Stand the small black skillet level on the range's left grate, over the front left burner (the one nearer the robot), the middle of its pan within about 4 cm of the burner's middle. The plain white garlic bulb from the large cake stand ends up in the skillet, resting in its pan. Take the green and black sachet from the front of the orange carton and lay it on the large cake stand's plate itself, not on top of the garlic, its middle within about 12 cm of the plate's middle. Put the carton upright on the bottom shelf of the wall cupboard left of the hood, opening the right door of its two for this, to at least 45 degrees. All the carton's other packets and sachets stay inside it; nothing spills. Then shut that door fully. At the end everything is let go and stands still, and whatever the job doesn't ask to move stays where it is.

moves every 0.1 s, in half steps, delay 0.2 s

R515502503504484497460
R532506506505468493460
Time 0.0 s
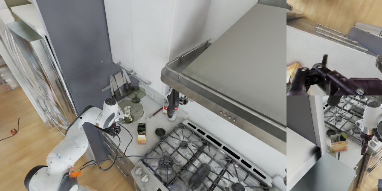C542 R437759429486599506411485542086e404680313

R547508510508454490460
R558510514510448488460
R562510517510444488464
R561510519510442486474
R561508521510442486483
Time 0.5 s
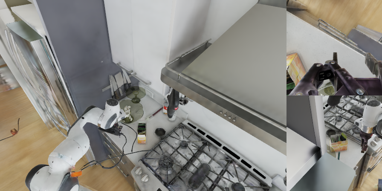C542 R443760429488599507403487520045e406680314

R559506523510442486492
R562504525510442486500
R562502525510442486500
R564502525510442486500
R564502525512442486500
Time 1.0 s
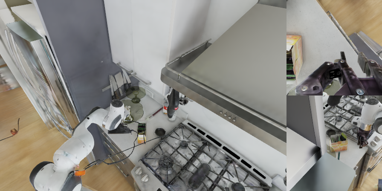C542 R453763430492599509401494485027e408680316

R564504525512442486500
R564504525511442484500
R562504525509440484500
R562502525509440484500
R562502525509442484500
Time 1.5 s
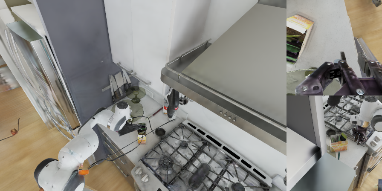C542 R463764432495599514412502453027e411679319

R564502525509442484500
R566504524509442484500
R564504525510442486500
R564504527512442486500
R562502529512442486500
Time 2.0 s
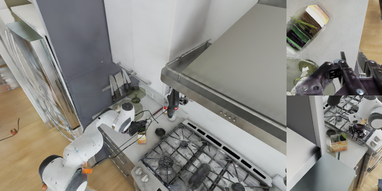C542 R473766434497598518434512426027e414679322

R560502529512442488500
R557502532512442490500
R557502532512442490500
R559502534512442490500
R559502534514442489500
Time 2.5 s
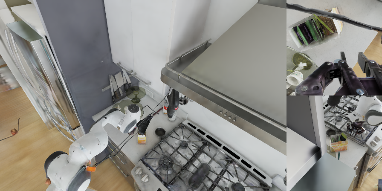C542 R484768436498598522465520409027e417680326

R559502534514444489500
R544500528511460492500
R542498529509462492500
R538498527509464492500
R538498527509464492500
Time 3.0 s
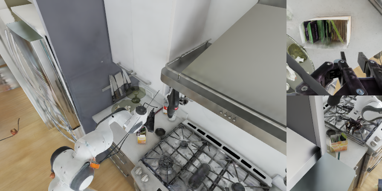C542 R492769438496596526494526404027e420680331

R531496523507474495500
R528496521507478497500
R524496520507478497500
R526496519507476497500
R526496519507476497500
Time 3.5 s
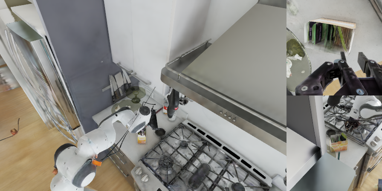C542 R497770440495596528511529405027e421681335

R528496517506476497500
R523496516506482497500
R517496513504488499500
R510494512502492500500
R508492511502494502500
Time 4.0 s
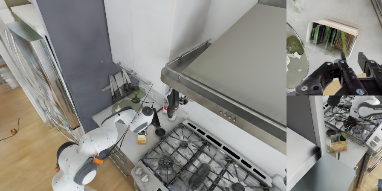C542 R500770441494595530522530407027e422682337

R508492511
R506492509
R505494505
R503496504
hold
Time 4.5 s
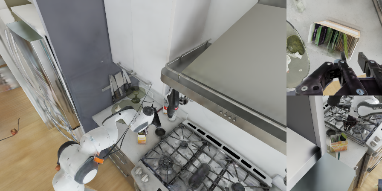C542 R501770443494595531524531408027e423682338

hold
hold
hold
hold
hold
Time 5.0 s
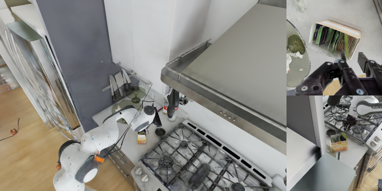C542 R501769443493595530525531408027e423682340

R497530507
R492558514
R492584522
R495574519
R498564521
R497550519503502493500
R497536517505502495500
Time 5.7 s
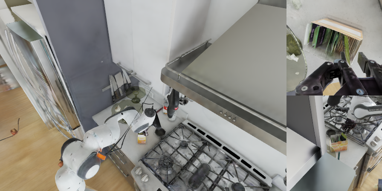C542 R500780445490595529524530408027e424684344

R496530513505502495500
R496522511505500495500
R498516509505500495500
R497512507505500495472
R499508506503502495472
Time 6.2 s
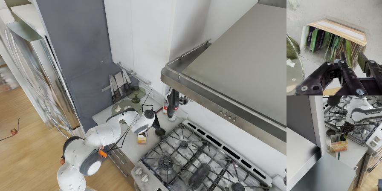C542 R500785447490595529524530408027e425685347

R499506504503502495476
R499506504503502495485
R499506504503502493494
R498506502503502495500
hold
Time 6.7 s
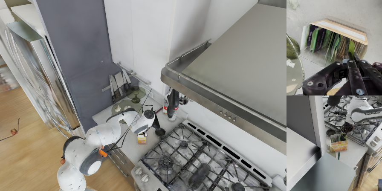C542 R500785448491595529525531408001e425685348

R497504496
R497504496
R497502496
R497502496
R497502496
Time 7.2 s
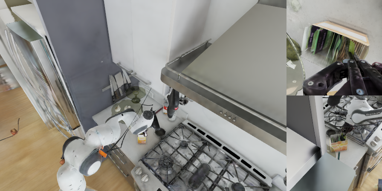C542 R500785448493595531525532409001e424684347

R497502496
R499484492
R500466488
R498428488
R498392488
R496362489
R494344491
R496380491
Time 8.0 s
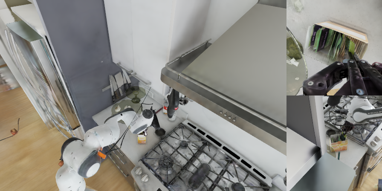C542 R500777448493595532525532409001e424683344

R500424490
R502464489494500501498
R504484491492500501498
R504488491492500501499
R505488493492502501499
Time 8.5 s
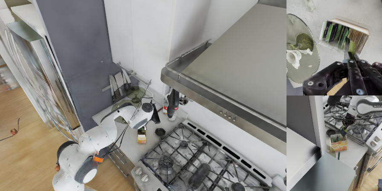C542 R499764447493594534525534409001e422682338

R507488495494502501498
R508488499
R508494500
R506500501
R502504502
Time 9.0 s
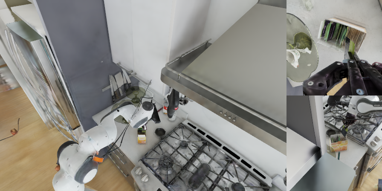C542 R499762446493595531524532408001e422682339

R500504502
hold
hold
hold
hold
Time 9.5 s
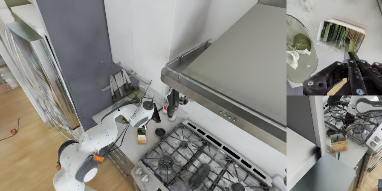C542 R500762446493595530524531408001e423682340

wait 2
R489502529508508499499
R478504557516518499499
R477506572520522498499
R469512585526526499499
R468518589528530499499
R473518582526528499499
R471520583528530499499
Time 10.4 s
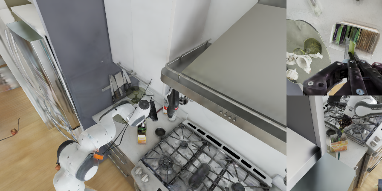C542 R496762458498592539514539409001e422682341

R472518587529530501499
R476516578526528499499
R476516580526530499499
R477516584528532499499
R478516577526530499499
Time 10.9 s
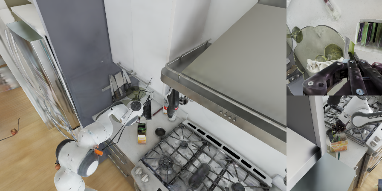C542 R490764473506586551499552414001e420683345

R478518579526530499499
R479518581528532499499
R484514574526530499499
R486524576526530497499
R491530573524528498499
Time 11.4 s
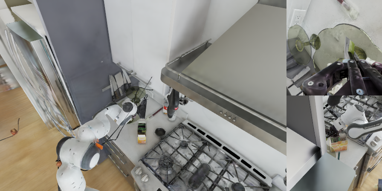C542 R484766489516577562485564424001e419686352

R498530564522524498499
R508536553516518497499
R516536542510512498499
R521532535507508497499
R522528528507506497499
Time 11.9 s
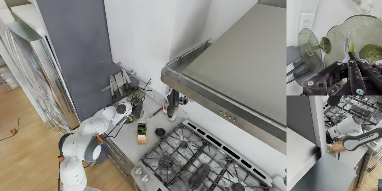C542 R481773499523571566477570432001e418689361

R521522523507504497499
R522518518505504495499
R521514514505502493499
R519512515505502493499
R517512515505502493499
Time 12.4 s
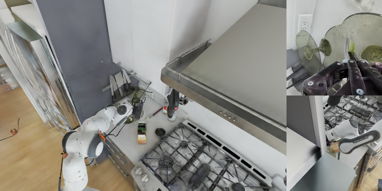C542 R482778503523571566475570433001e419693367

R517512513505500493499
R518508509505500493499
R518504507505500493499
R517500503505500493499
R515496503504500491499
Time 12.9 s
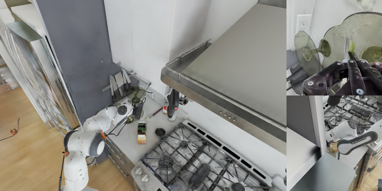C542 R482781504523571566474570434001e420694369

R514496501504500491499
R514496501504500491499
R510500500503500493499
R506500501
hold
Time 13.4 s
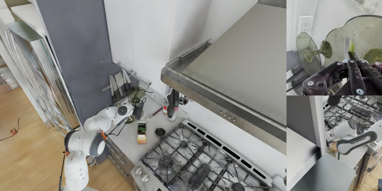C542 R484780505525570567476572435001e420695369

hold
hold
hold
hold
R498502500500500500527
R498506498500500500527
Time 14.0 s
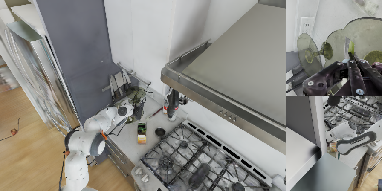C542 R485780505526569568477572435001e420695370

R497514494500500500523
R496520489500500500515
R491520473500500500506
R488518456
R480478426
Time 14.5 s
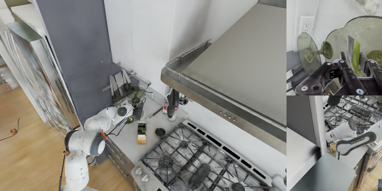C542 R484782505526569568477573436028e420694369

R469436402
R470384404505498503520
R471350412511498506520
R474340426516500509516
R480344437516500509507
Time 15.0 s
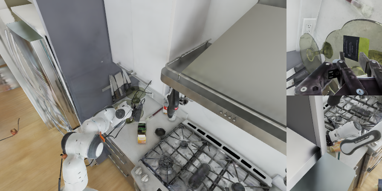C542 R483771497528565571478576439040e419690361

R483352444514498512500
R487358452512498512500
R489360455512498512500
R492358459514498510500
R495356462514500510500
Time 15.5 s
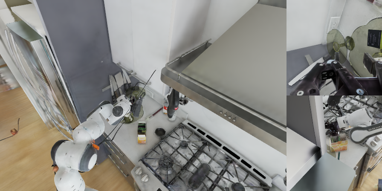C542 R482739492527554579477584451047e416682344

R496354466514500510500
R498354468514498510500
R500354469514498510500
R501354471514498510500
R501354473514500510500
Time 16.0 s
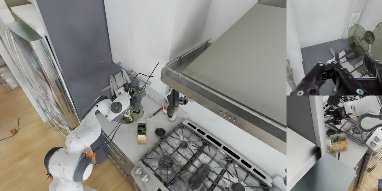C542 R483710488526543586475590463047e414680333

R501354475514500510500
R504356477514500510500
R503404481507500507500
R501452486499500506500
R500494492495500505500
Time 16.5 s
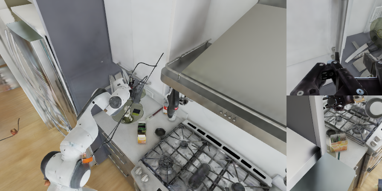C542 R484680485525531592473593476047e414680328

R501512494491500506500
R501514494491500506500
R501514494493500505500
R503508493495500505500
R501504496
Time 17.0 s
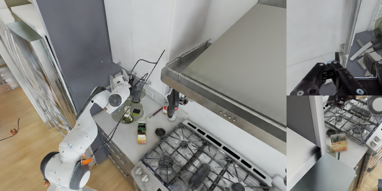C542 R483679485525532591472593475047e414680327

R501500496
hold
hold
hold
hold
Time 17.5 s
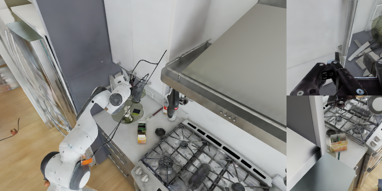C542 R484679484524534591471592474047e414680328

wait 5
R505514526
R512524555
R514526563
R520530586
R527528599
R527520591
R526514583503500495500
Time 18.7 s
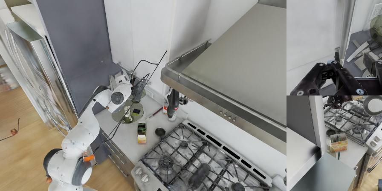C542 R485684491523536590469591472047e415680334

R524510575505500493500
R520504561505500495500
R518500550505500495500
R513498538505500495500
R511496528505500495500
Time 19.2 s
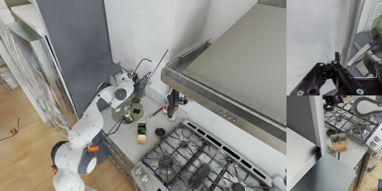C542 R488688501523536590469591471047e417682344

R510494522505500495460
R510494519505500495460
R507496517505500495460
R507498515505500495465
R507498515503500495475
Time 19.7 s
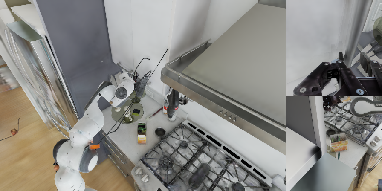C542 R488688503524536590469591472025e418683346

R507502515503500495480
R505502513501500496480
R505502513501500496480
R505502513
R505502513
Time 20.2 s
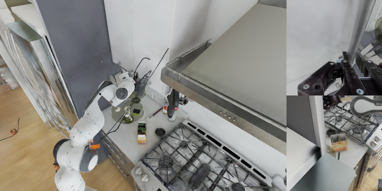C542 R488687503523535591470591473020e418683346

R505502513
R505502513
R501502506
R496502501501500494490
R485502485502498489490
R474502468501498484490
R460502440500496480490
R445502415498494480490
R444502409499492482490
R443502391497492482490
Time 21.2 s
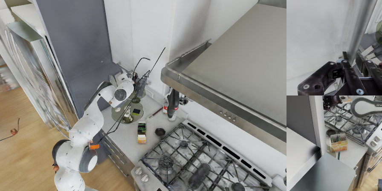C542 R487687501525532591477594473019e417682343

R447502380499492482490
R449502369499494482490
R461502391499496486490
R468502386499496486490
R475502380499496484490
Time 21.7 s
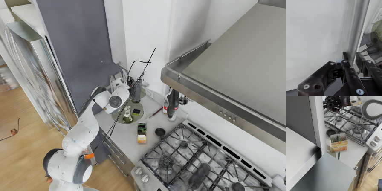C542 R480687488523531592487595472019e414680329

R480502372501498482490
R486502393501498484490
R495502387501500484490
R502502382501500484490
R506502373501500482490
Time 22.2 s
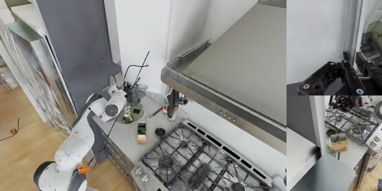C542 R477687474523530593494596471019e412680314

R509502395501500484490
R518502391501500484490
R527502387501500484490
R534502380501500482490
R545502373500498480490
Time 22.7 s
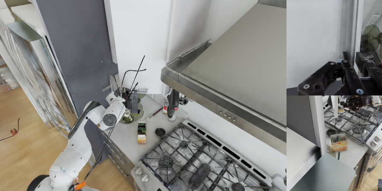C542 R477687460523528593501596471019e411683300

R555502370500498478490
R563502370500500478490
R574502374499500476490
R582502383499500474490
R585502390499500474490e531554417
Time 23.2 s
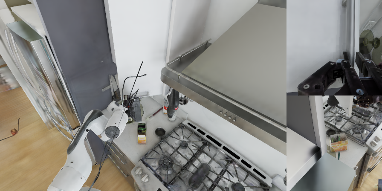C542 R483686443521525594511595472019e413689286

R587502402499502474490e539552427
R586502415499502474490
R572504438500502478490
R557504457498502480490
R534504477497502486490e525518483
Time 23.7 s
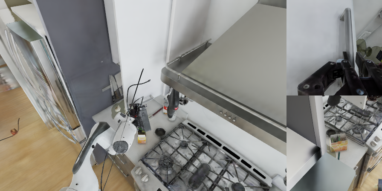C542 R495686427522522595524593473019e418696274

R519504492496502491490e521510490
R508504500497502494525
R503504506497502496525
R501506506497502496525
R497504507500502498516
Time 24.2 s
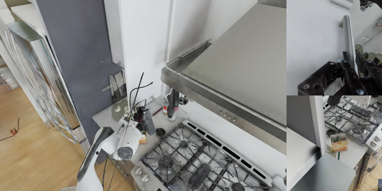C542 R500686423524521595529592472027e421699270

R495500505500502500508
R494500503
R496500501
hold
hold
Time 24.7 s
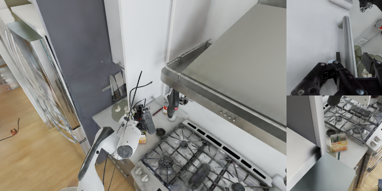C542 R500686424525522594530591471044e421699271

R496502499
R496502499
R496502499
R491496475500500500520
R485490452500500500520
R478484425500500500539
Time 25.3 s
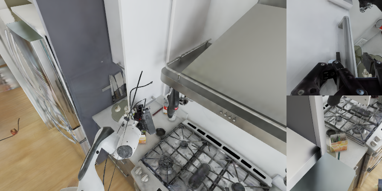C542 R500686424525522594529591471047e420700270

R472484404500498500530e454562429
R467486400498496502521e458570427
R460506398498494502512
R458526398498494502500
R461536414496494503500
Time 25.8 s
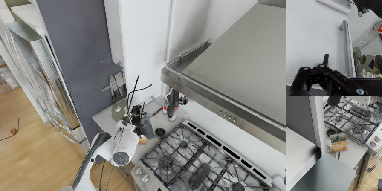C542 R499682411527520594530591472086e415706263

R464560429496496503500
R467576443e474580446
R471584455496494501500e481580451
R475566466498494500500
R477556474500494500500
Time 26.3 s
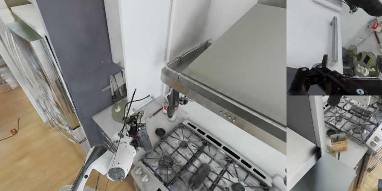C542 R495690400527521594529591471086e409716255

R482550479
R486548480
R491544483e498542478
R495538483e502540479
R495530485
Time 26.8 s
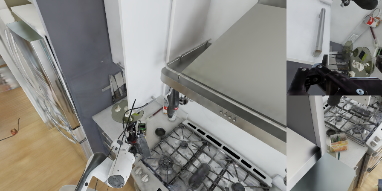C542 R493699397525522594528591471086e408723250

R492524487
R492522491
R492522491
R494520491
R496514491
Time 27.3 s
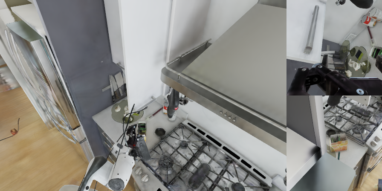C542 R493704396525522594529591471086e408727249

R498510490e502522489
R498506490e500520492
R498506490
R495504493
R495502495
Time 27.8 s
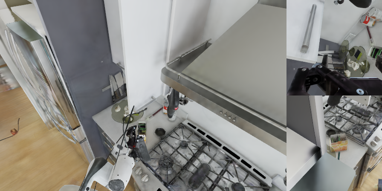C542 R493705396526522594529591470086e409728248

R495502495
R497502496
hold
hold
hold
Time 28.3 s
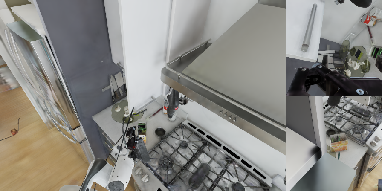C542 R492706395525521594529591472086e408730247

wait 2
R502500498e496496503
R501496494496502501500e485490505
R500492488494506503500e465480511
R499488482491512506500e440468517
R496486476487516508500e414452529
R496488476484522511500e389436545
R494494481479526516500e372422565
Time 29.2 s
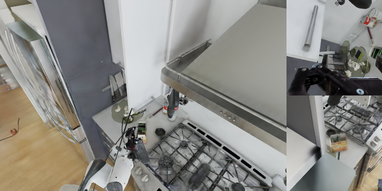C542 R491704393528522594529591471086e402728249

R496504491475530521500e361410585
R496514503474532525500e358402608
R497526517473534530500e360398632
R500542531474534533500e367398655
R505560546473534538500e379398678
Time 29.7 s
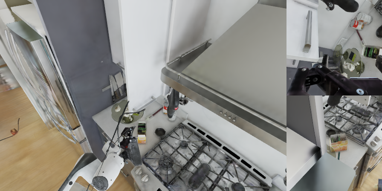C542 R487703389539534585515589458086e380719261

R511582557476534543500e397402697
R519602570477534551500e418408713
R527622576482534556500e445414724
R532642583485534562500e472420729
R537658587492534567500e500428728
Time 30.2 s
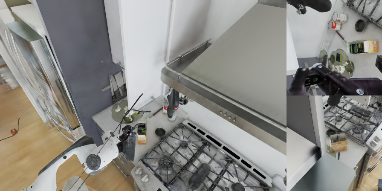C542 R486719397545556570484582445086e360707290

R539670588497534570500e528436723
R539674586504532575500e554444712
R534674585512532575500e576452695
R532668585521532577500e594458676
R527658587527532576500e609464655
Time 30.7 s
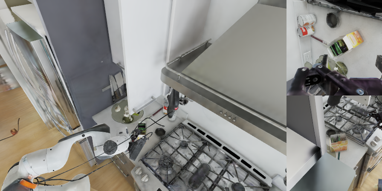C542 R490753409532575558442564450086e359698327

R523644587533532575500e619468632
R519624588538532572500e624472609
R515600589541530568500e627474588
R514578587544528563500e622478566
R514554587546526559500e617480549
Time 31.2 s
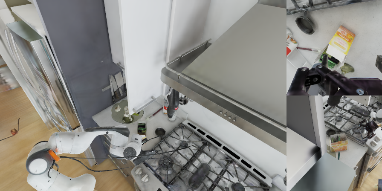C542 R492784419512575565411537473086e375694353

R516534583547526552500e610480534
R517516578545524546500e600482522
R518502572542522539500e588484512
R516492564539518533500e576486504
R516484554533514526500e561488501
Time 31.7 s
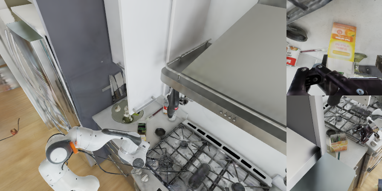C542 R493795430503561579401512494086e391692362

R512480544526510519500e546490497
R511480535519506513500e532492496
R508480529514504508500
R505480528511502506500
R505482526511502504500
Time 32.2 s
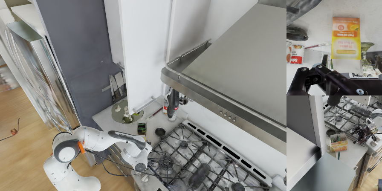C542 R495795434502553584400502501086e398691362

R504482524511502504500
R503486518509500502500
R504490511507500503500
R503494506
hold
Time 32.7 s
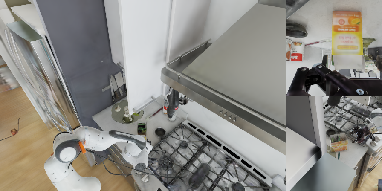C542 R495793437502550587400501501086e399690362

hold
hold
hold
hold
hold
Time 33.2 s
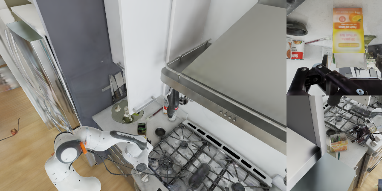C542 R495792437501549587400500502086e401690363

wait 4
R501518524
R501532551
R503536557
R509536559
R515532556497502494500
R518530550497502494500
R517528546497502493500
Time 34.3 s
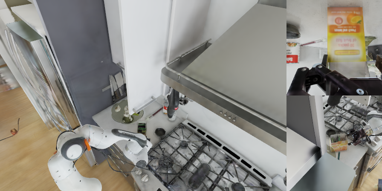C542 R493798447499548588400498500086e403692366

R517526534495502493500
R517524525495504493500
R517518513495504493500
R518514507495504495500
R517510503495504495460
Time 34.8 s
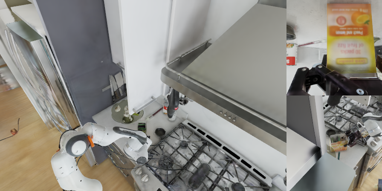C542 R493801454499547588400498500086e405695371

R516508501495504495460
R514508499495504495460
R510508500495502497460
R508510500495502497460
R508510500495502497460
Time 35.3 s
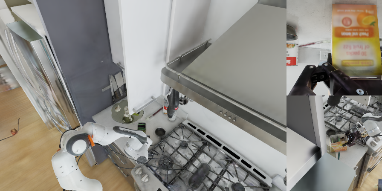C542 R494801454500547588400499500071e404696372

R508510499495502497460
R507510497
R505508495
R505508495
R505508495
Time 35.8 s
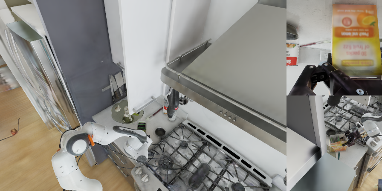C542 R495801455501548588400500501071e404696372

R505496493
R505484493
R506448491
R504410487
R504362487
R498328490507498507490
R493362495510498510490
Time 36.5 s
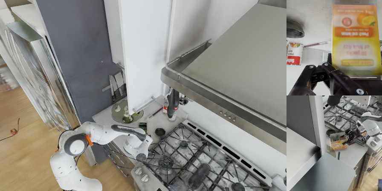C542 R498795453505553585400505502071e401695370

R487412496511498514490
R484464493509496515490
R484486493507496515490
R486488492507496515490
R486486492507496515490
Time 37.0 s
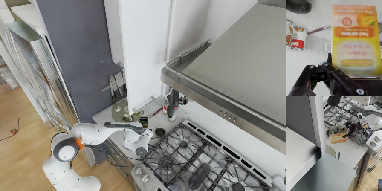C542 R499779453506552585400507503071e396691363

R487486494508496513490
R489486498508498511490
R490492500508498509490
R492494501505498505490
R493498503
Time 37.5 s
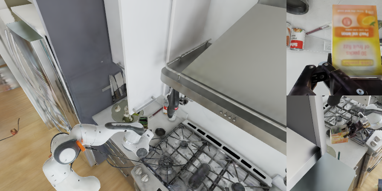C542 R498778452503550587400501503071e398689360

R494498503
hold
hold
hold
R504500499
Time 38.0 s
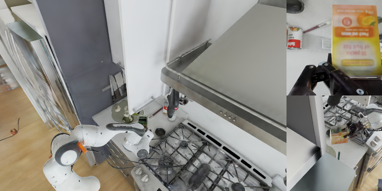C542 R497778452501548588400499501071e399688358

R504500499
R504502499
hold
hold
hold
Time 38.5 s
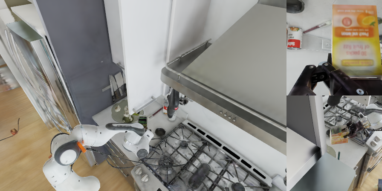C542 R497778452501549587400500501071e399688359

hold
hold
hold
hold
hold
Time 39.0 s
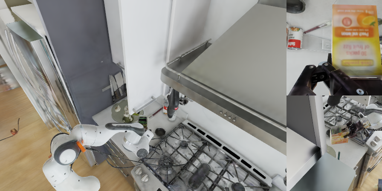C542 R497778452502549587400501501071e398689359

hold
hold
hold
hold
hold
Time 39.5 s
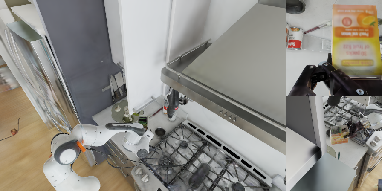C542 R497778452501549587400501501071e398689359

hold
R485460485500514500490
R466422470500528500490
R445390476498540500490
R429374491495546497490
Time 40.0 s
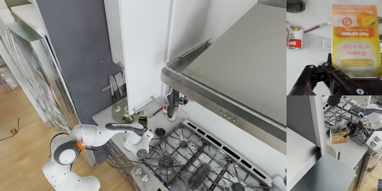C542 R496775451504547588400499505071e392690358

R416370520493544493490
R413370535492542491490
R418372542495542493490
R427372542497540493490
R441368542497540494490
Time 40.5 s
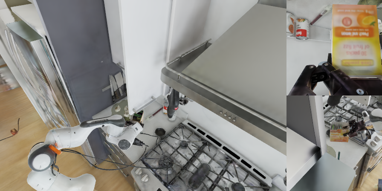C542 R481754457522549584404497527071e366698352

R453364543497540494490
R468358545499540494490
R476350545500538492490
R490342543502532491490
R500334541504528489490
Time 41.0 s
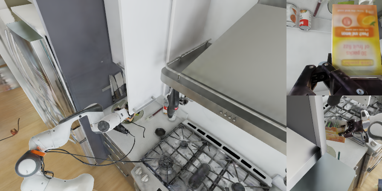C542 R469733467537551577410498544071e352710350

R517326534506524489490
R524322528506520491490
R529322525506518491490
R533322522506516491490
R533322522506516491490
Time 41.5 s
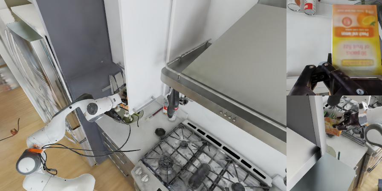C542 R468707475547548574416499554071e352713356

R533322524505516493490
R531320525505514493490
R526360518505510495490
R525358516505510495490
R527350515505510495490
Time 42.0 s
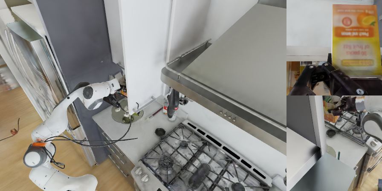C542 R472682480554545571420501560071e360712365

R528330517507512495490
R523356512507510495490
R519392503506506497490
R511430496
R507450493
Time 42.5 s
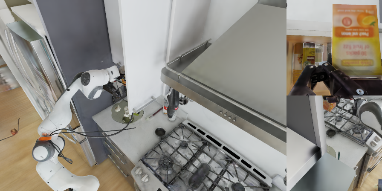C542 R475664484558543569423501564071e369708371

R505458493
R505462493
R505466495
R505474495
R506484497
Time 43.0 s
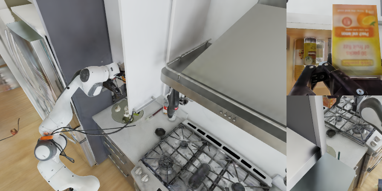C542 R475659483559543569424500565071e372706371

R504494501
hold
R501502504
R500502502
hold
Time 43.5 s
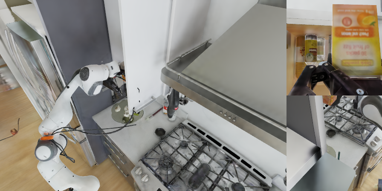C542 R476657483558542569423500564071e374705370

hold
hold
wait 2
R529504505502506498490
R559506511503510495490
R585508517505514493490
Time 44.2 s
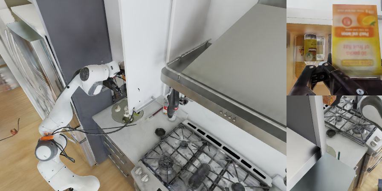C542 R476657483559542569424500565071e375705371

R598510524505516493490
R601506528507516493490
R594502533507516495490
R585502543505510495490
R579504554504506497490
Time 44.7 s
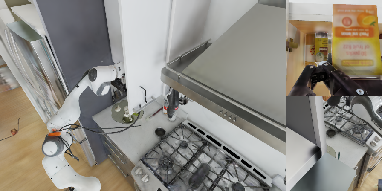C542 R494660486567537564431501572071e383707377

R575504561
R572504570
R569502574
R565500577504496499490
R553496567504496499490
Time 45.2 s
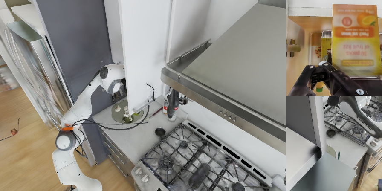C542 R509663495570536561434502575071e398709384

R542500559
R527502548
R518504539
R508506529499494504490
R504508522499496504490
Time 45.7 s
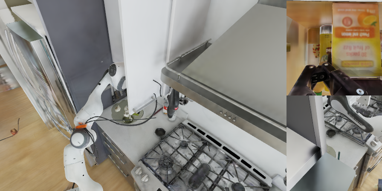C542 R519661503571533562434501575071e413711388

R503510514497496507490
R500512508497496507490
R501512506497496507514
R501512504497496507514
R499514504497496507514
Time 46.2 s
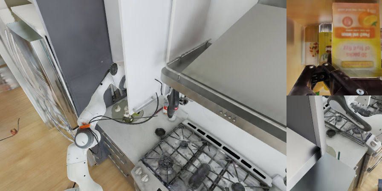C542 R519661506571533563433501575071e418712388

R501514504497498505508
R498518502495498505500
R498516502
R498512500
R500506500
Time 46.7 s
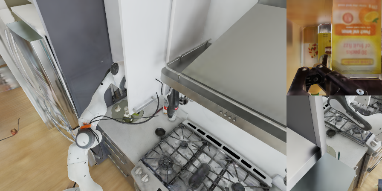C542 R519662506569535564432500574085e420712388

hold
hold
hold
R487498484
R472498471
R450496452
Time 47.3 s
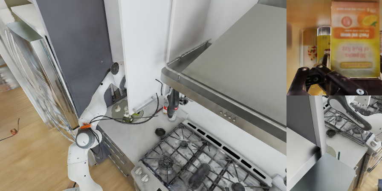C542 R519662506569535563432500574085e417712387

R432496440
R426500431
R442506440
R449514434
R452520432
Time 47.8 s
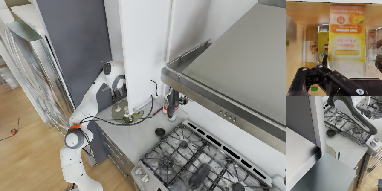C542 R507658498569535563432501573085e402710386

R449520426
R456522437
R459524443
R466526449
R475526454499506496500
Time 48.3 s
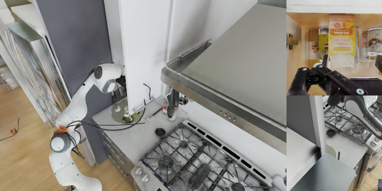C542 R496657488567536565431499572085e387708381

R480524459499506496500
R485524464499504496500
R488522470
R490520471
R493520475
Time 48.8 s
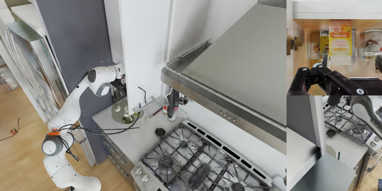C542 R491658482568536564431499573085e378709378

R494520477
R494520477
R496520480
R499520486
R502520489
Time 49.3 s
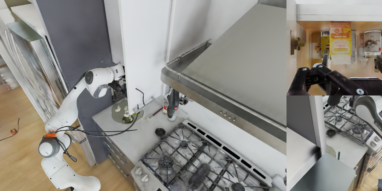C542 R488658479568535564432499573085e375710376

R504520491
R506518491
R507518493
R505514493
R503510495
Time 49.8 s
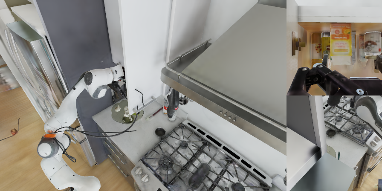C542 R488659478568536564432500573085e373710376

R502506500
hold
hold
hold
hold
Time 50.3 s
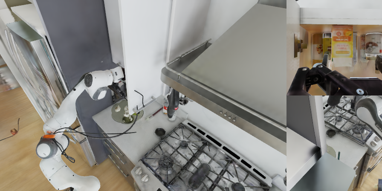C542 R488660478569535564432500573085e372710375

hold
hold
hold
hold
R482502479500498502460
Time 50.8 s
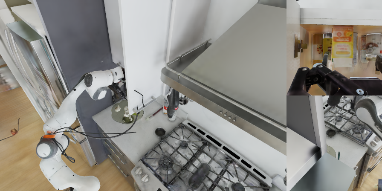C542 R489661478569535563432501574085e371710375

R462508458500494502460
R443514435500492502460
R446516439500492500460
R442520430500490500460
R443524423500490500460
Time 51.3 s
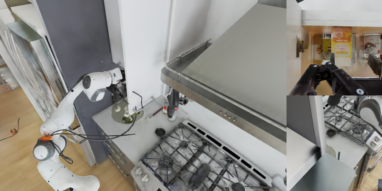C542 R484661473567535565430500572053e367710370

R439524414500490500460
R448520428502492500465
R449520424502490500475
R452520418502486502484
R452520405502484502493
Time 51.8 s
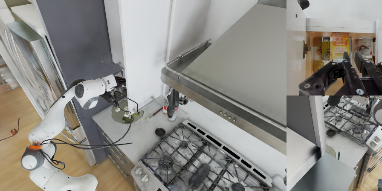C542 R476663461564535568427501568007e357711360

R457516421502484502500
R456516419502482502500
R457516414500478502500
R457514404500476502500
R461510422503480504500
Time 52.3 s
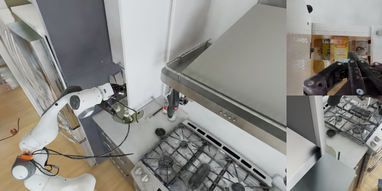C542 R472666447559535572422502563000e350712350

R462508420505478503500
R466510417505476503500
R468510406504474501500
R469506424504478501500
R482502426504474501500
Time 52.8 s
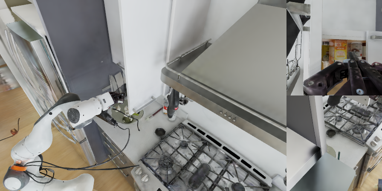C542 R470667431552536577417502555000e347711340

R494502428504472501500
R507500419504468501500
R507498438505472503500
R520494445507470503500
R532492451505468503500
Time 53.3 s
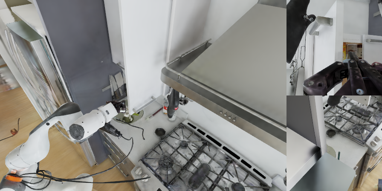C542 R473669416543537582411502546000e348708333

R545490447504466501500
R535486459504470501500
R543480492506470501500
R546476526504470501500
R550474548504470501500
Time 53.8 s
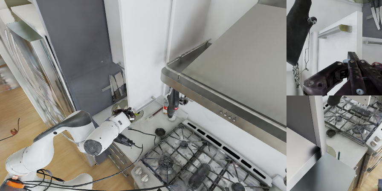C542 R483671407533537587406502535000e356699329

R525470569506474501500
R498468586508480500500
R472466591508486500500
R447464587508492499500
R436464579508500499500
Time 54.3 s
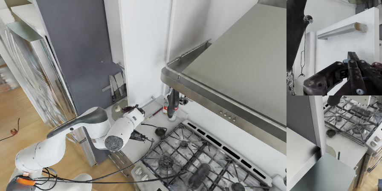C542 R489673418522538590403500524000e366692329

R429466575508504500500
R434468559509504502500
R434468561509504502500
R437470565509506502500
R441472574511508502500
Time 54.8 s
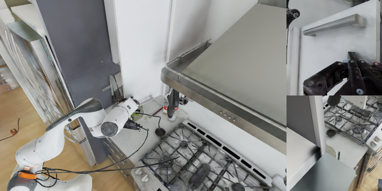C542 R480672432523539589403503524000e364693332

R450472560509508504500
R453474566509508504500
R458472571509508504500
R462472580509510502500
R468472567509508502500
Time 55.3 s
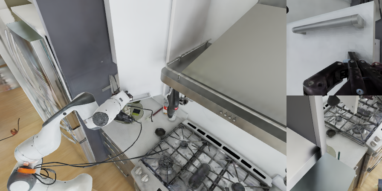C542 R472671445526538589404503527000e361696335

R471472573509508504500
R476472578509508504500
R480472589509510504500
R484474574509508504500
R489474580509508504500
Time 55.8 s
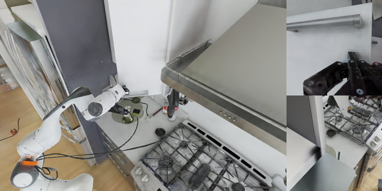C542 R469671459531538587405503532000e360698341

R494472585509508504500
R499472594509508504500
R501472579507506505500
R508472584507504507500
R514472587507506507500
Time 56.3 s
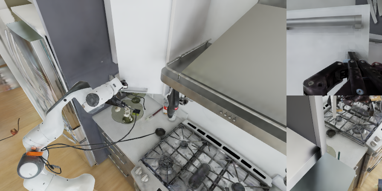C542 R468672474537537585407504538000e363700350

R520472596507506507500
R517474578507506505500
R523474579507506505500
R528474582505506505500
R536476591505508505500
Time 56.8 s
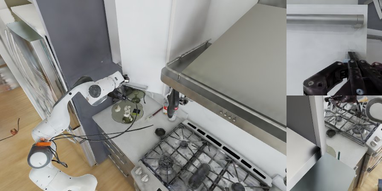C542 R470671488540536584409503541000e369701361

R530478574505506503500
R536478575505506503500
R539480576505506503500
R545480585503508504500
R538482570503506504500
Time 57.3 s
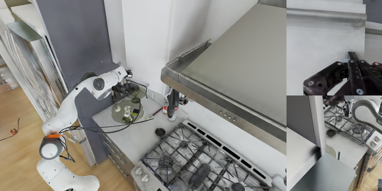C542 R477670501543535583411503545000e378703371

R536484560503508504500
R534488549503508504500
R526494540501506504500
R523500534500506502500
R517506525
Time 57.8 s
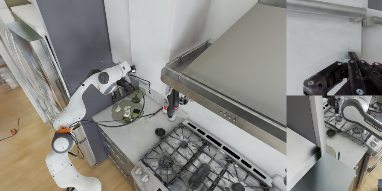C542 R483668511545534583412501547000e388705379

R512508520
R507510515
R507510513
R489512486497504505519
R474512458497504505519
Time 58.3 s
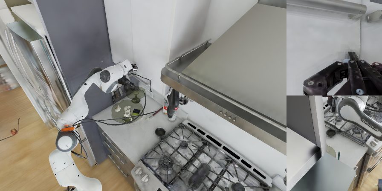C542 R484667513546533583412501548000e391706380

R465512442496504503515
R453514423497502505506
R449518412
R450524408
R462526420
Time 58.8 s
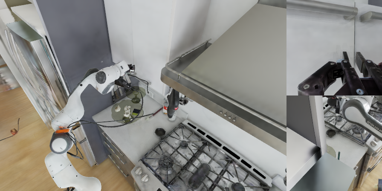C542 R478665506546533582413500549018e384705376

R470536428
R476542439
R481544444
R482538450
R484532456
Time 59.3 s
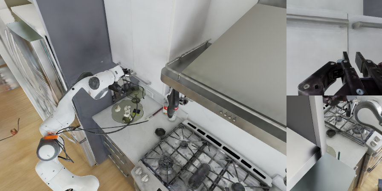C542 R472668495545535582413499549018e373703367

R487524462
R487520466
R488516470
R488516470
R489514472
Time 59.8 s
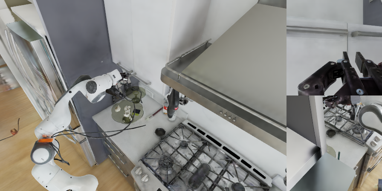C542 R469672491546536581413500550018e367704364

R489512476
R492508479
R495504483
R497502484
R497502486
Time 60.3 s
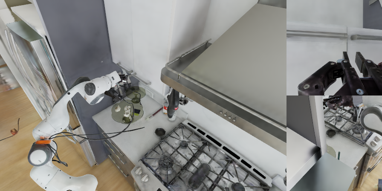C542 R468673489546537581413500550018e365705362

R496500489
R496502491
R497502493
R497502496
hold
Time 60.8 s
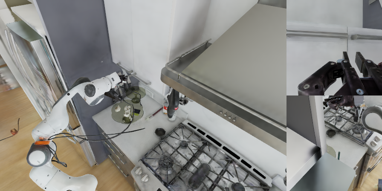C542 R468674487546535581413500549018e364705362

hold
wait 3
R507506503498500498500e503500504
R523528506491500496500e510500510
R549564511480500490500e519500523
R580608515466500484500e531502537
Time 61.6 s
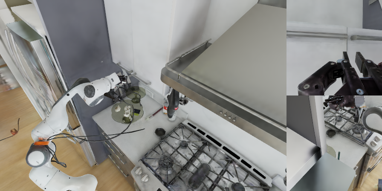C542 R468674487546536581413501549018e364706363

R609648518454498480500e546502550
R632682512443496476500e560502558
R647706501434492476500e572498560
R650724488428484475500e582496558
R646734474425478478500e592492554
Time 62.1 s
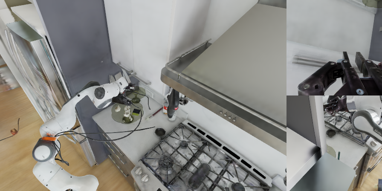C542 R487702488551550570414526544018e370708370

R637738462421470482500e599490549
R623738450422464486500e604488542
R605730443425456492500e604486533
R586720437430452497500e604484525
R567704434437448500500e603482515
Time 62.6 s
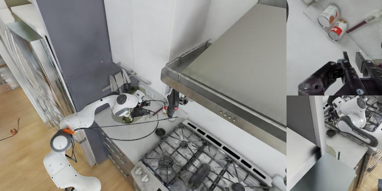C542 R514750478550574545415552510018e384711382

R549684436444446505500e597480508
R532662441450446507500e591478499
R517636448459448510500e584476494
R506610458467452510500e575474488
R498582468476458511500e562474484
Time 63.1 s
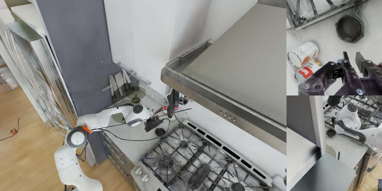C542 R527790462539588525419546465018e399712388

R492556479483466509500e549472481
R490528490491474508500e537472479
R488506500497484505500e525474479
R487492507501490504500
R487486508503494504500
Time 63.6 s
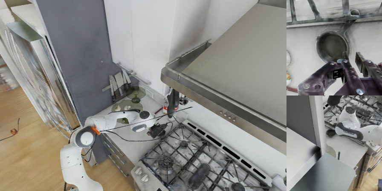C542 R528804456531593520426537444018e407712388

R489486508
R493486505
R493488505
R495488505
R496492503
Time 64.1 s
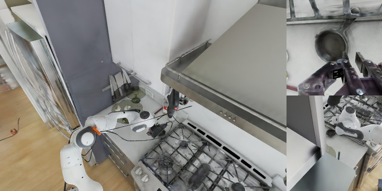C542 R527803456530593521427537442018e408711387

R498496500
hold
hold
R502504500
R502504500
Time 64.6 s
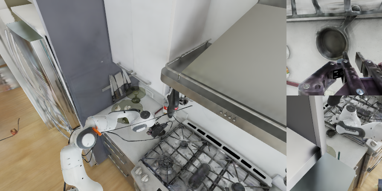C542 R526802457529593523427536442018e410708385

hold
R504502499
hold
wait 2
R513530506
R521558512
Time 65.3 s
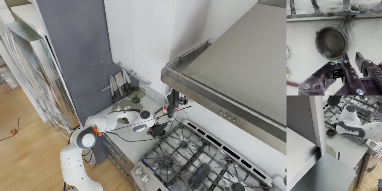C542 R526802457528593522427536443018e410709386

R528574517
R531572523
R531562527
R526544528
R521530527
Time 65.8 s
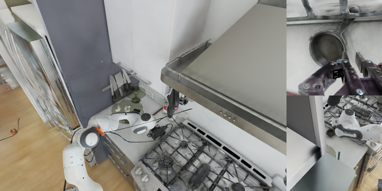C542 R529813457529594520426535443018e413713389

R517518525
R512512520e503530518
R510508519504496499481e501524516
R507504517504496499481
R507500515502494500485
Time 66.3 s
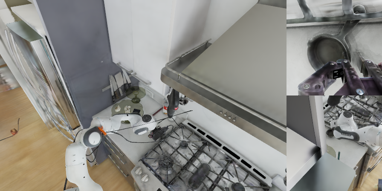C542 R531817458530593520425536444015e414717391

R506500511502494502492
R505504507502496502493
R503504506500496502493
R501504506500496502494
R497504505
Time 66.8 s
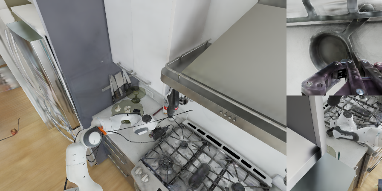C542 R532817460531593522426538444006e414718392

R494504503
R494504501
R494504499
R487502507
R479502516
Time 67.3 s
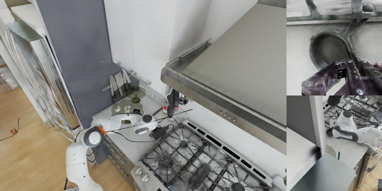C542 R532817460530593522427537443006e414719393

R464500533
R450500546
R452488546
R458476538
R476442523498506500493
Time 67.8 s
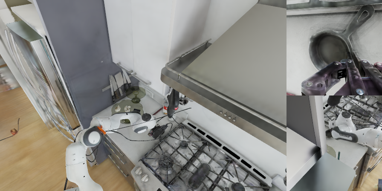C542 R527817466528593523428536441007e413719393

R489410508498508498493
R506378499499508496494
R511358494501508496494
R507386493502508498494
R502420491504508499494
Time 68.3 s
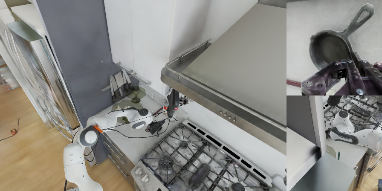C542 R524806469528594521428535440006e409718393

R500452490504506499494
R500470490502506498494
R500474490502506498494
R500474490502506498494
R500474492502506498494
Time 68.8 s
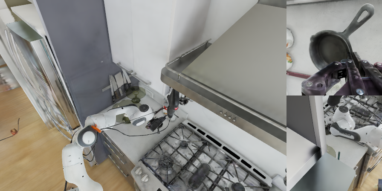C542 R524799469528594521428535440006e409715390

R499478494
R499486496
R499494496
hold
R504504499
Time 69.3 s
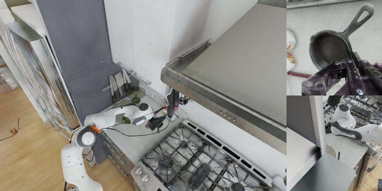C542 R524796468529593521426536443006e409713389

R504504501
R505504503
R503502504
R503502504
R503502504
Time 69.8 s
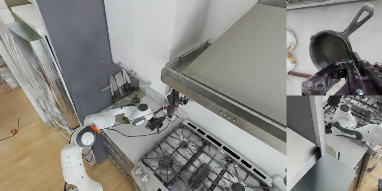C542 R524796468529593522426536443006e408712388

R503502504
R505502503
R509502472500504500494
R514502442500508500494
R517502417500512500494
R514498400500514502494
R505494397503514504494
R499492398503514504494
R495492397505514505494
R495494397505512505494
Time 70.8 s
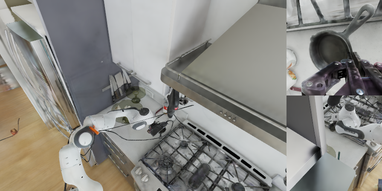C542 R529797452533593517422537450006e406710386

R495496397505512505494
R497496399505512505494
R497496399503510504494
R499496400503510504494
R499496400503508504494
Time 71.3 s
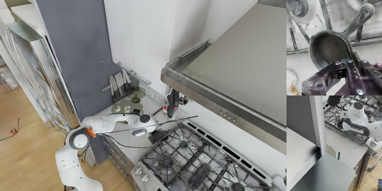C542 R531796433535593513416537459006e403705382

R499496400505508503494
R500496402505508503494
R502496404505508503494
R502498404505508503494
R503498406505508503494
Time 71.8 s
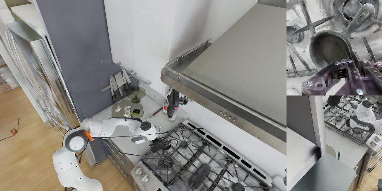C542 R534796414536593509413537468006e402701378

R502516412505508503494
R503536420505506503494
R501540439504504501494
R500540465
R500536490506498501494
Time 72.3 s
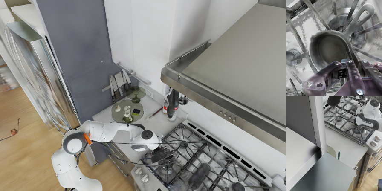C542 R535799397536593506410536475006e403699375

R501530504506496501494
R503524507506496501494
R505514505508496500494
R507506503508496500494
R505502503508496500494
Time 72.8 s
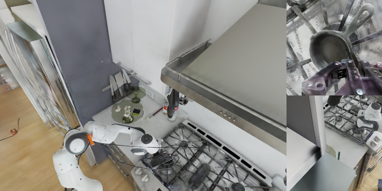C542 R534805395536593505410536476006e405699375

R503502504506496501494
R503502504506496501514
R501502504506496501512
R501502504506496501511
R498504502505496503500
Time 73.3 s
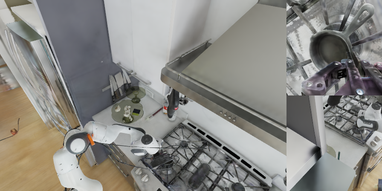C542 R535805395536593506410537476016e406698375

R498504502
R496504501
R496502503
hold
hold
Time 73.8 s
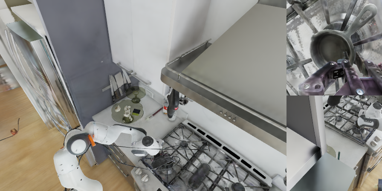C542 R535805396535593509410536475018e407697374

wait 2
R493480495
R485460495
R482414493498500500540
R478378492496500501540
R474354503496502501540
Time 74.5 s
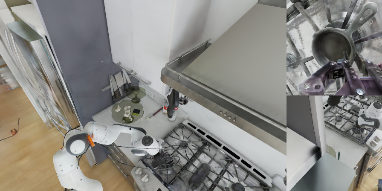C542 R535801396536593511411537475021e404697373

R472344515494506501536
R461350542494506501527
R450360560492508500518
R458404545490508500509
R467442520489510498500
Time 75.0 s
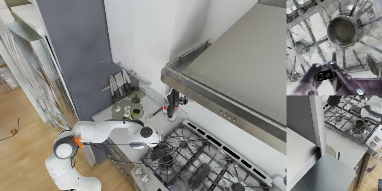C542 R531775402534593515411537473065e394695369

R481474495490510500500
R488488482490510502500
R492490479492510501500
R494490479492510501500
R495490485494508501500
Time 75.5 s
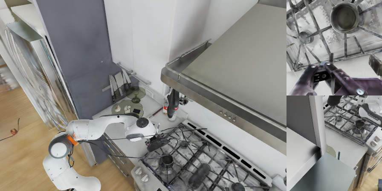C542 R527769407535593512411537473066e389698370

R495492495496504501500
R496494501
R497498505
R498500502
hold
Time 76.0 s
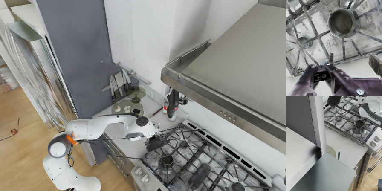C542 R527768405535593508410536475066e388698371

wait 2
R498500513e502500500
R496496545502496502500e505504507
R490490596505494503500e512510518
R480488654507490505500e520518531
R466492706510488508500e531528545
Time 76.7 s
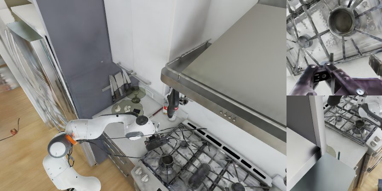C542 R526767409535593509410536474066e389699372

R447500746511484514500e541536555
R423512769512482518500e549544564
R445512696509488515500e540538551
R428520699510486519500e545542553
R401526708511484524500e553544553
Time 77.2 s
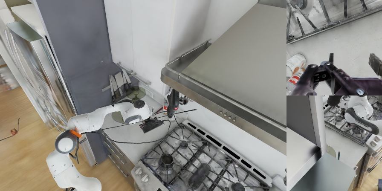C542 R512767450526595516411530466066e393703378

R363532735512480532500e561548556
R397522678509486525500e549540544
R385520668507484527500e551544543
R375518656508484531500e555544543
R357512657511482535500e560544539
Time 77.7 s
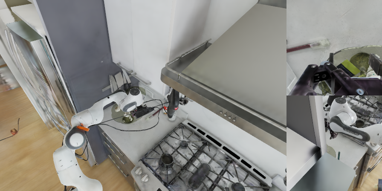C542 R489773484509597521411517458066e399709385

R362504642510484533500e556542536
R385498613507486527500e550538529
R425494579506490519500e543532524
R465494551507494513500e534524516
R492494532506498509500
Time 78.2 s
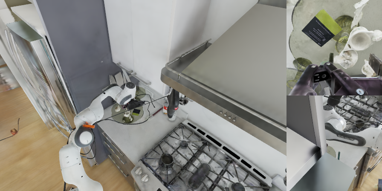C542 R463775505489597524414502449066e405714390

R502496522505500507500
R502496520505500505500
R500498520507500505500
R498498521507500505500
R499500518
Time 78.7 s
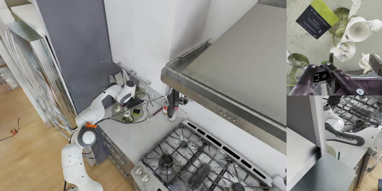C542 R462774507486596524414501449066e408716391

R502500512
R503500507
R503500504
hold
hold
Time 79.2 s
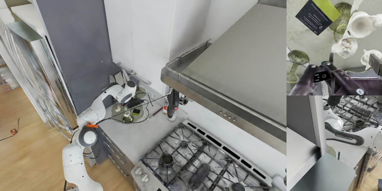C542 R462774509485595526414500449066e409717392

hold
R497528505500492498511
R492558510500484498511
R492570512500480498508
R497570515502484498500
R501560516504490497500
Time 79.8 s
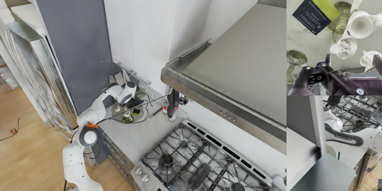C542 R460779510483595524416499445077e409718392

R501542514504492497500
R500530512504494497500
R501516508504496497500
R503510507504496497500
R505504505504496497460
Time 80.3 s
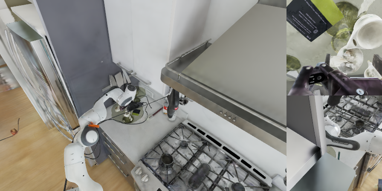C542 R460788511482596523418498443077e409722395

R505502505504496497460
R505500505504496497460
R505500505504496497460
R505500505504496497460
R503502506504496497460
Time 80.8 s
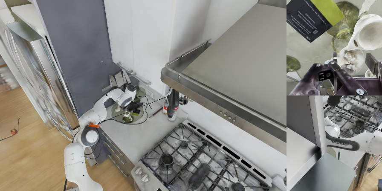C542 R460788512482596523418498443047e409722395

R503502504504496497460
R502502502502498498460
hold
hold
hold
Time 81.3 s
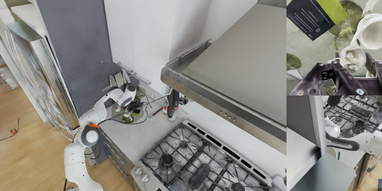C542 R460788512483595524419500442047e409722395

hold
R499490496
R499478494
R496442491
R493406487
R484382458
R473374424
R473406424495502505490
R473444434493502507490
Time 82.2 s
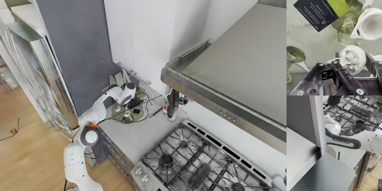C542 R461777512485595527419505441047e408719393

R478478449491502508490
R486498458491502506490
R491504465491500504490
R490498467490500502490
R491492473494500501490
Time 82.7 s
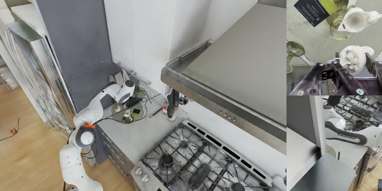C542 R459771507484595527419503442047e405713389

R493486483
R494488489
R497494494
hold
R502504502
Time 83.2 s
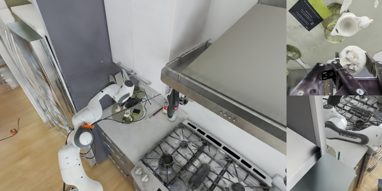C542 R457769503483595525419501441047e404711387

R501504504
R501504506
R501502506
R501502506
R503502506
R503502506
R503502506
R524504496500504500490e507504505
R582512468500516498490e514500501
R664520422500534498490e526492495
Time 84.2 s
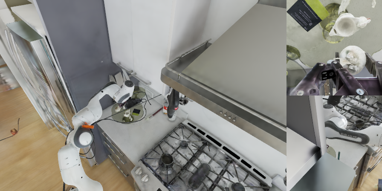C542 R457769503483595525419500442047e405710387

R748530359500554498490e536482487
R704526382502546500490e530484488
R727530335504556501490e533476480
R738532284506566501490e531468472
R673524329508552500490e519472474
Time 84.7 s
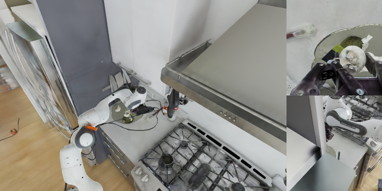C542 R493774482492597524406501466047e410709386

R684528276511562502490e524464467
R674530235514568501490e525460461
R624524295513552502490e516468468
R609530268514554501490e520464464
R587532270514552501490e517466462
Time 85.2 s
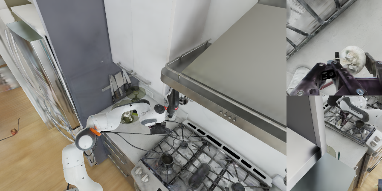C542 R532779436504597524400503508047e416706382

R569534275514550499490e514468465
R545530327512538500490e511474470
R521520406512520498490e504478477
R507510472511506496490
R501502508509500494490
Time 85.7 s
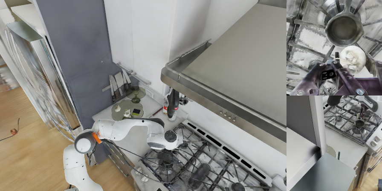C542 R544784397510597524408500538047e419702378

R501500514507498495490
R502500512507498495490
R503500507507498495490
R503500504506498497490
R500500500506498497490
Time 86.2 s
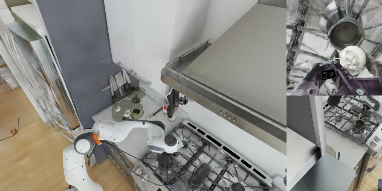C542 R544784398511596525408500539047e419701377

hold
hold
hold
hold
hold
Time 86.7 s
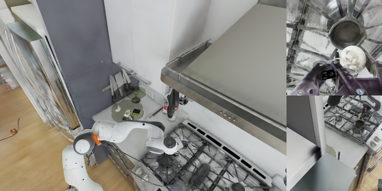C542 R544784398512595528408501538047e419700377

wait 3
R502528498
R502554498
R502580498
R502594498
R505586495
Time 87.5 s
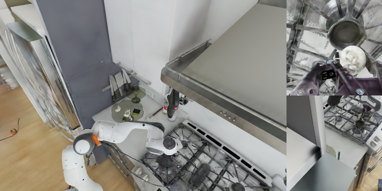C542 R543789399512595529407500538047e419700377

R509572492
R513554492
R515540493
R515530493
R513524495
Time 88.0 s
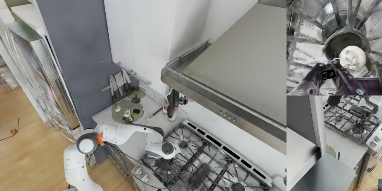C542 R543800399512595529407500538047e421702378

R513518493e509526525
R511516494e506526523
R511514494494500501514
R511514492494500501510
R509512492494500501510
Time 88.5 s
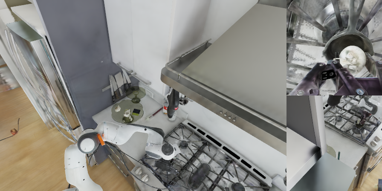C542 R543802399512595530407500538047e421704380

R509508496
R506506499
R503502504
R501502504
R499500504
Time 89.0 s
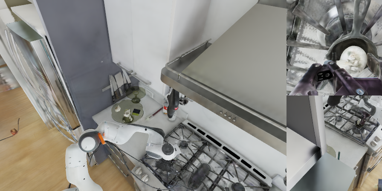C542 R544803397513595527408502538057e422706382

hold
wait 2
R498484500
R498468500
R492430487502500502528
R485394474502500502528
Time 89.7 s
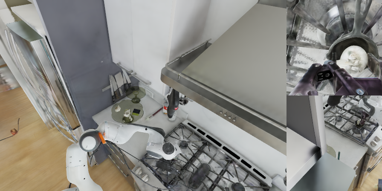C542 R545803398512596527407501537057e421706382

R476366462500502502525
R470354459500502502516
R468394471503502504507
R473442485503502506500
R478484492501504508500
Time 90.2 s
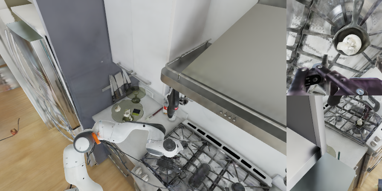C542 R545781392514595527407504536086e418702379

R480502494499504506500
R482504493497504507500
R484504493497504505500
R485504497
R489502498
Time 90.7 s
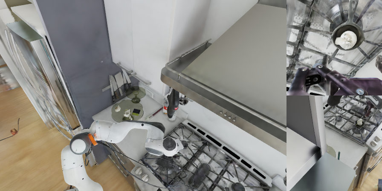C542 R543778392513595527407502537085e416700376

R493500497
R499498496
R503496495
R506498497
R506500499
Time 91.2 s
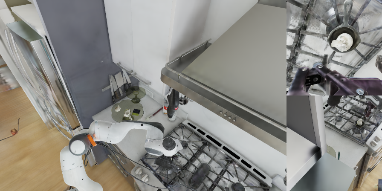C542 R541779392511595528407500538085e415698375

R504500501
R504502501
hold
hold
hold
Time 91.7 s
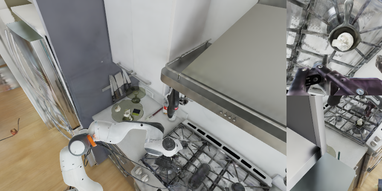C542 R541778392512595528407501538085e415698375

hold
hold
hold
hold
hold
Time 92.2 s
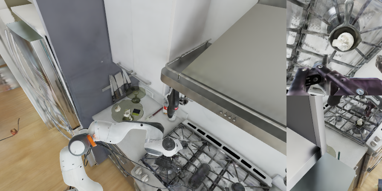C542 R541778392512595528407501538085e415698375

hold
hold
hold
hold
hold
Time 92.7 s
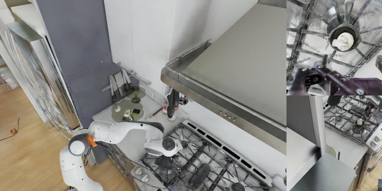C542 R541779392512595528407501538085e415698375

hold
hold
hold
hold
hold
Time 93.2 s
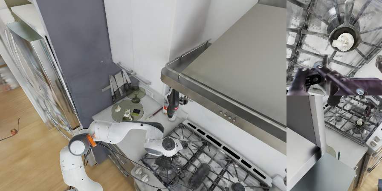C542 R541779392512595528407501538085e415698375

done
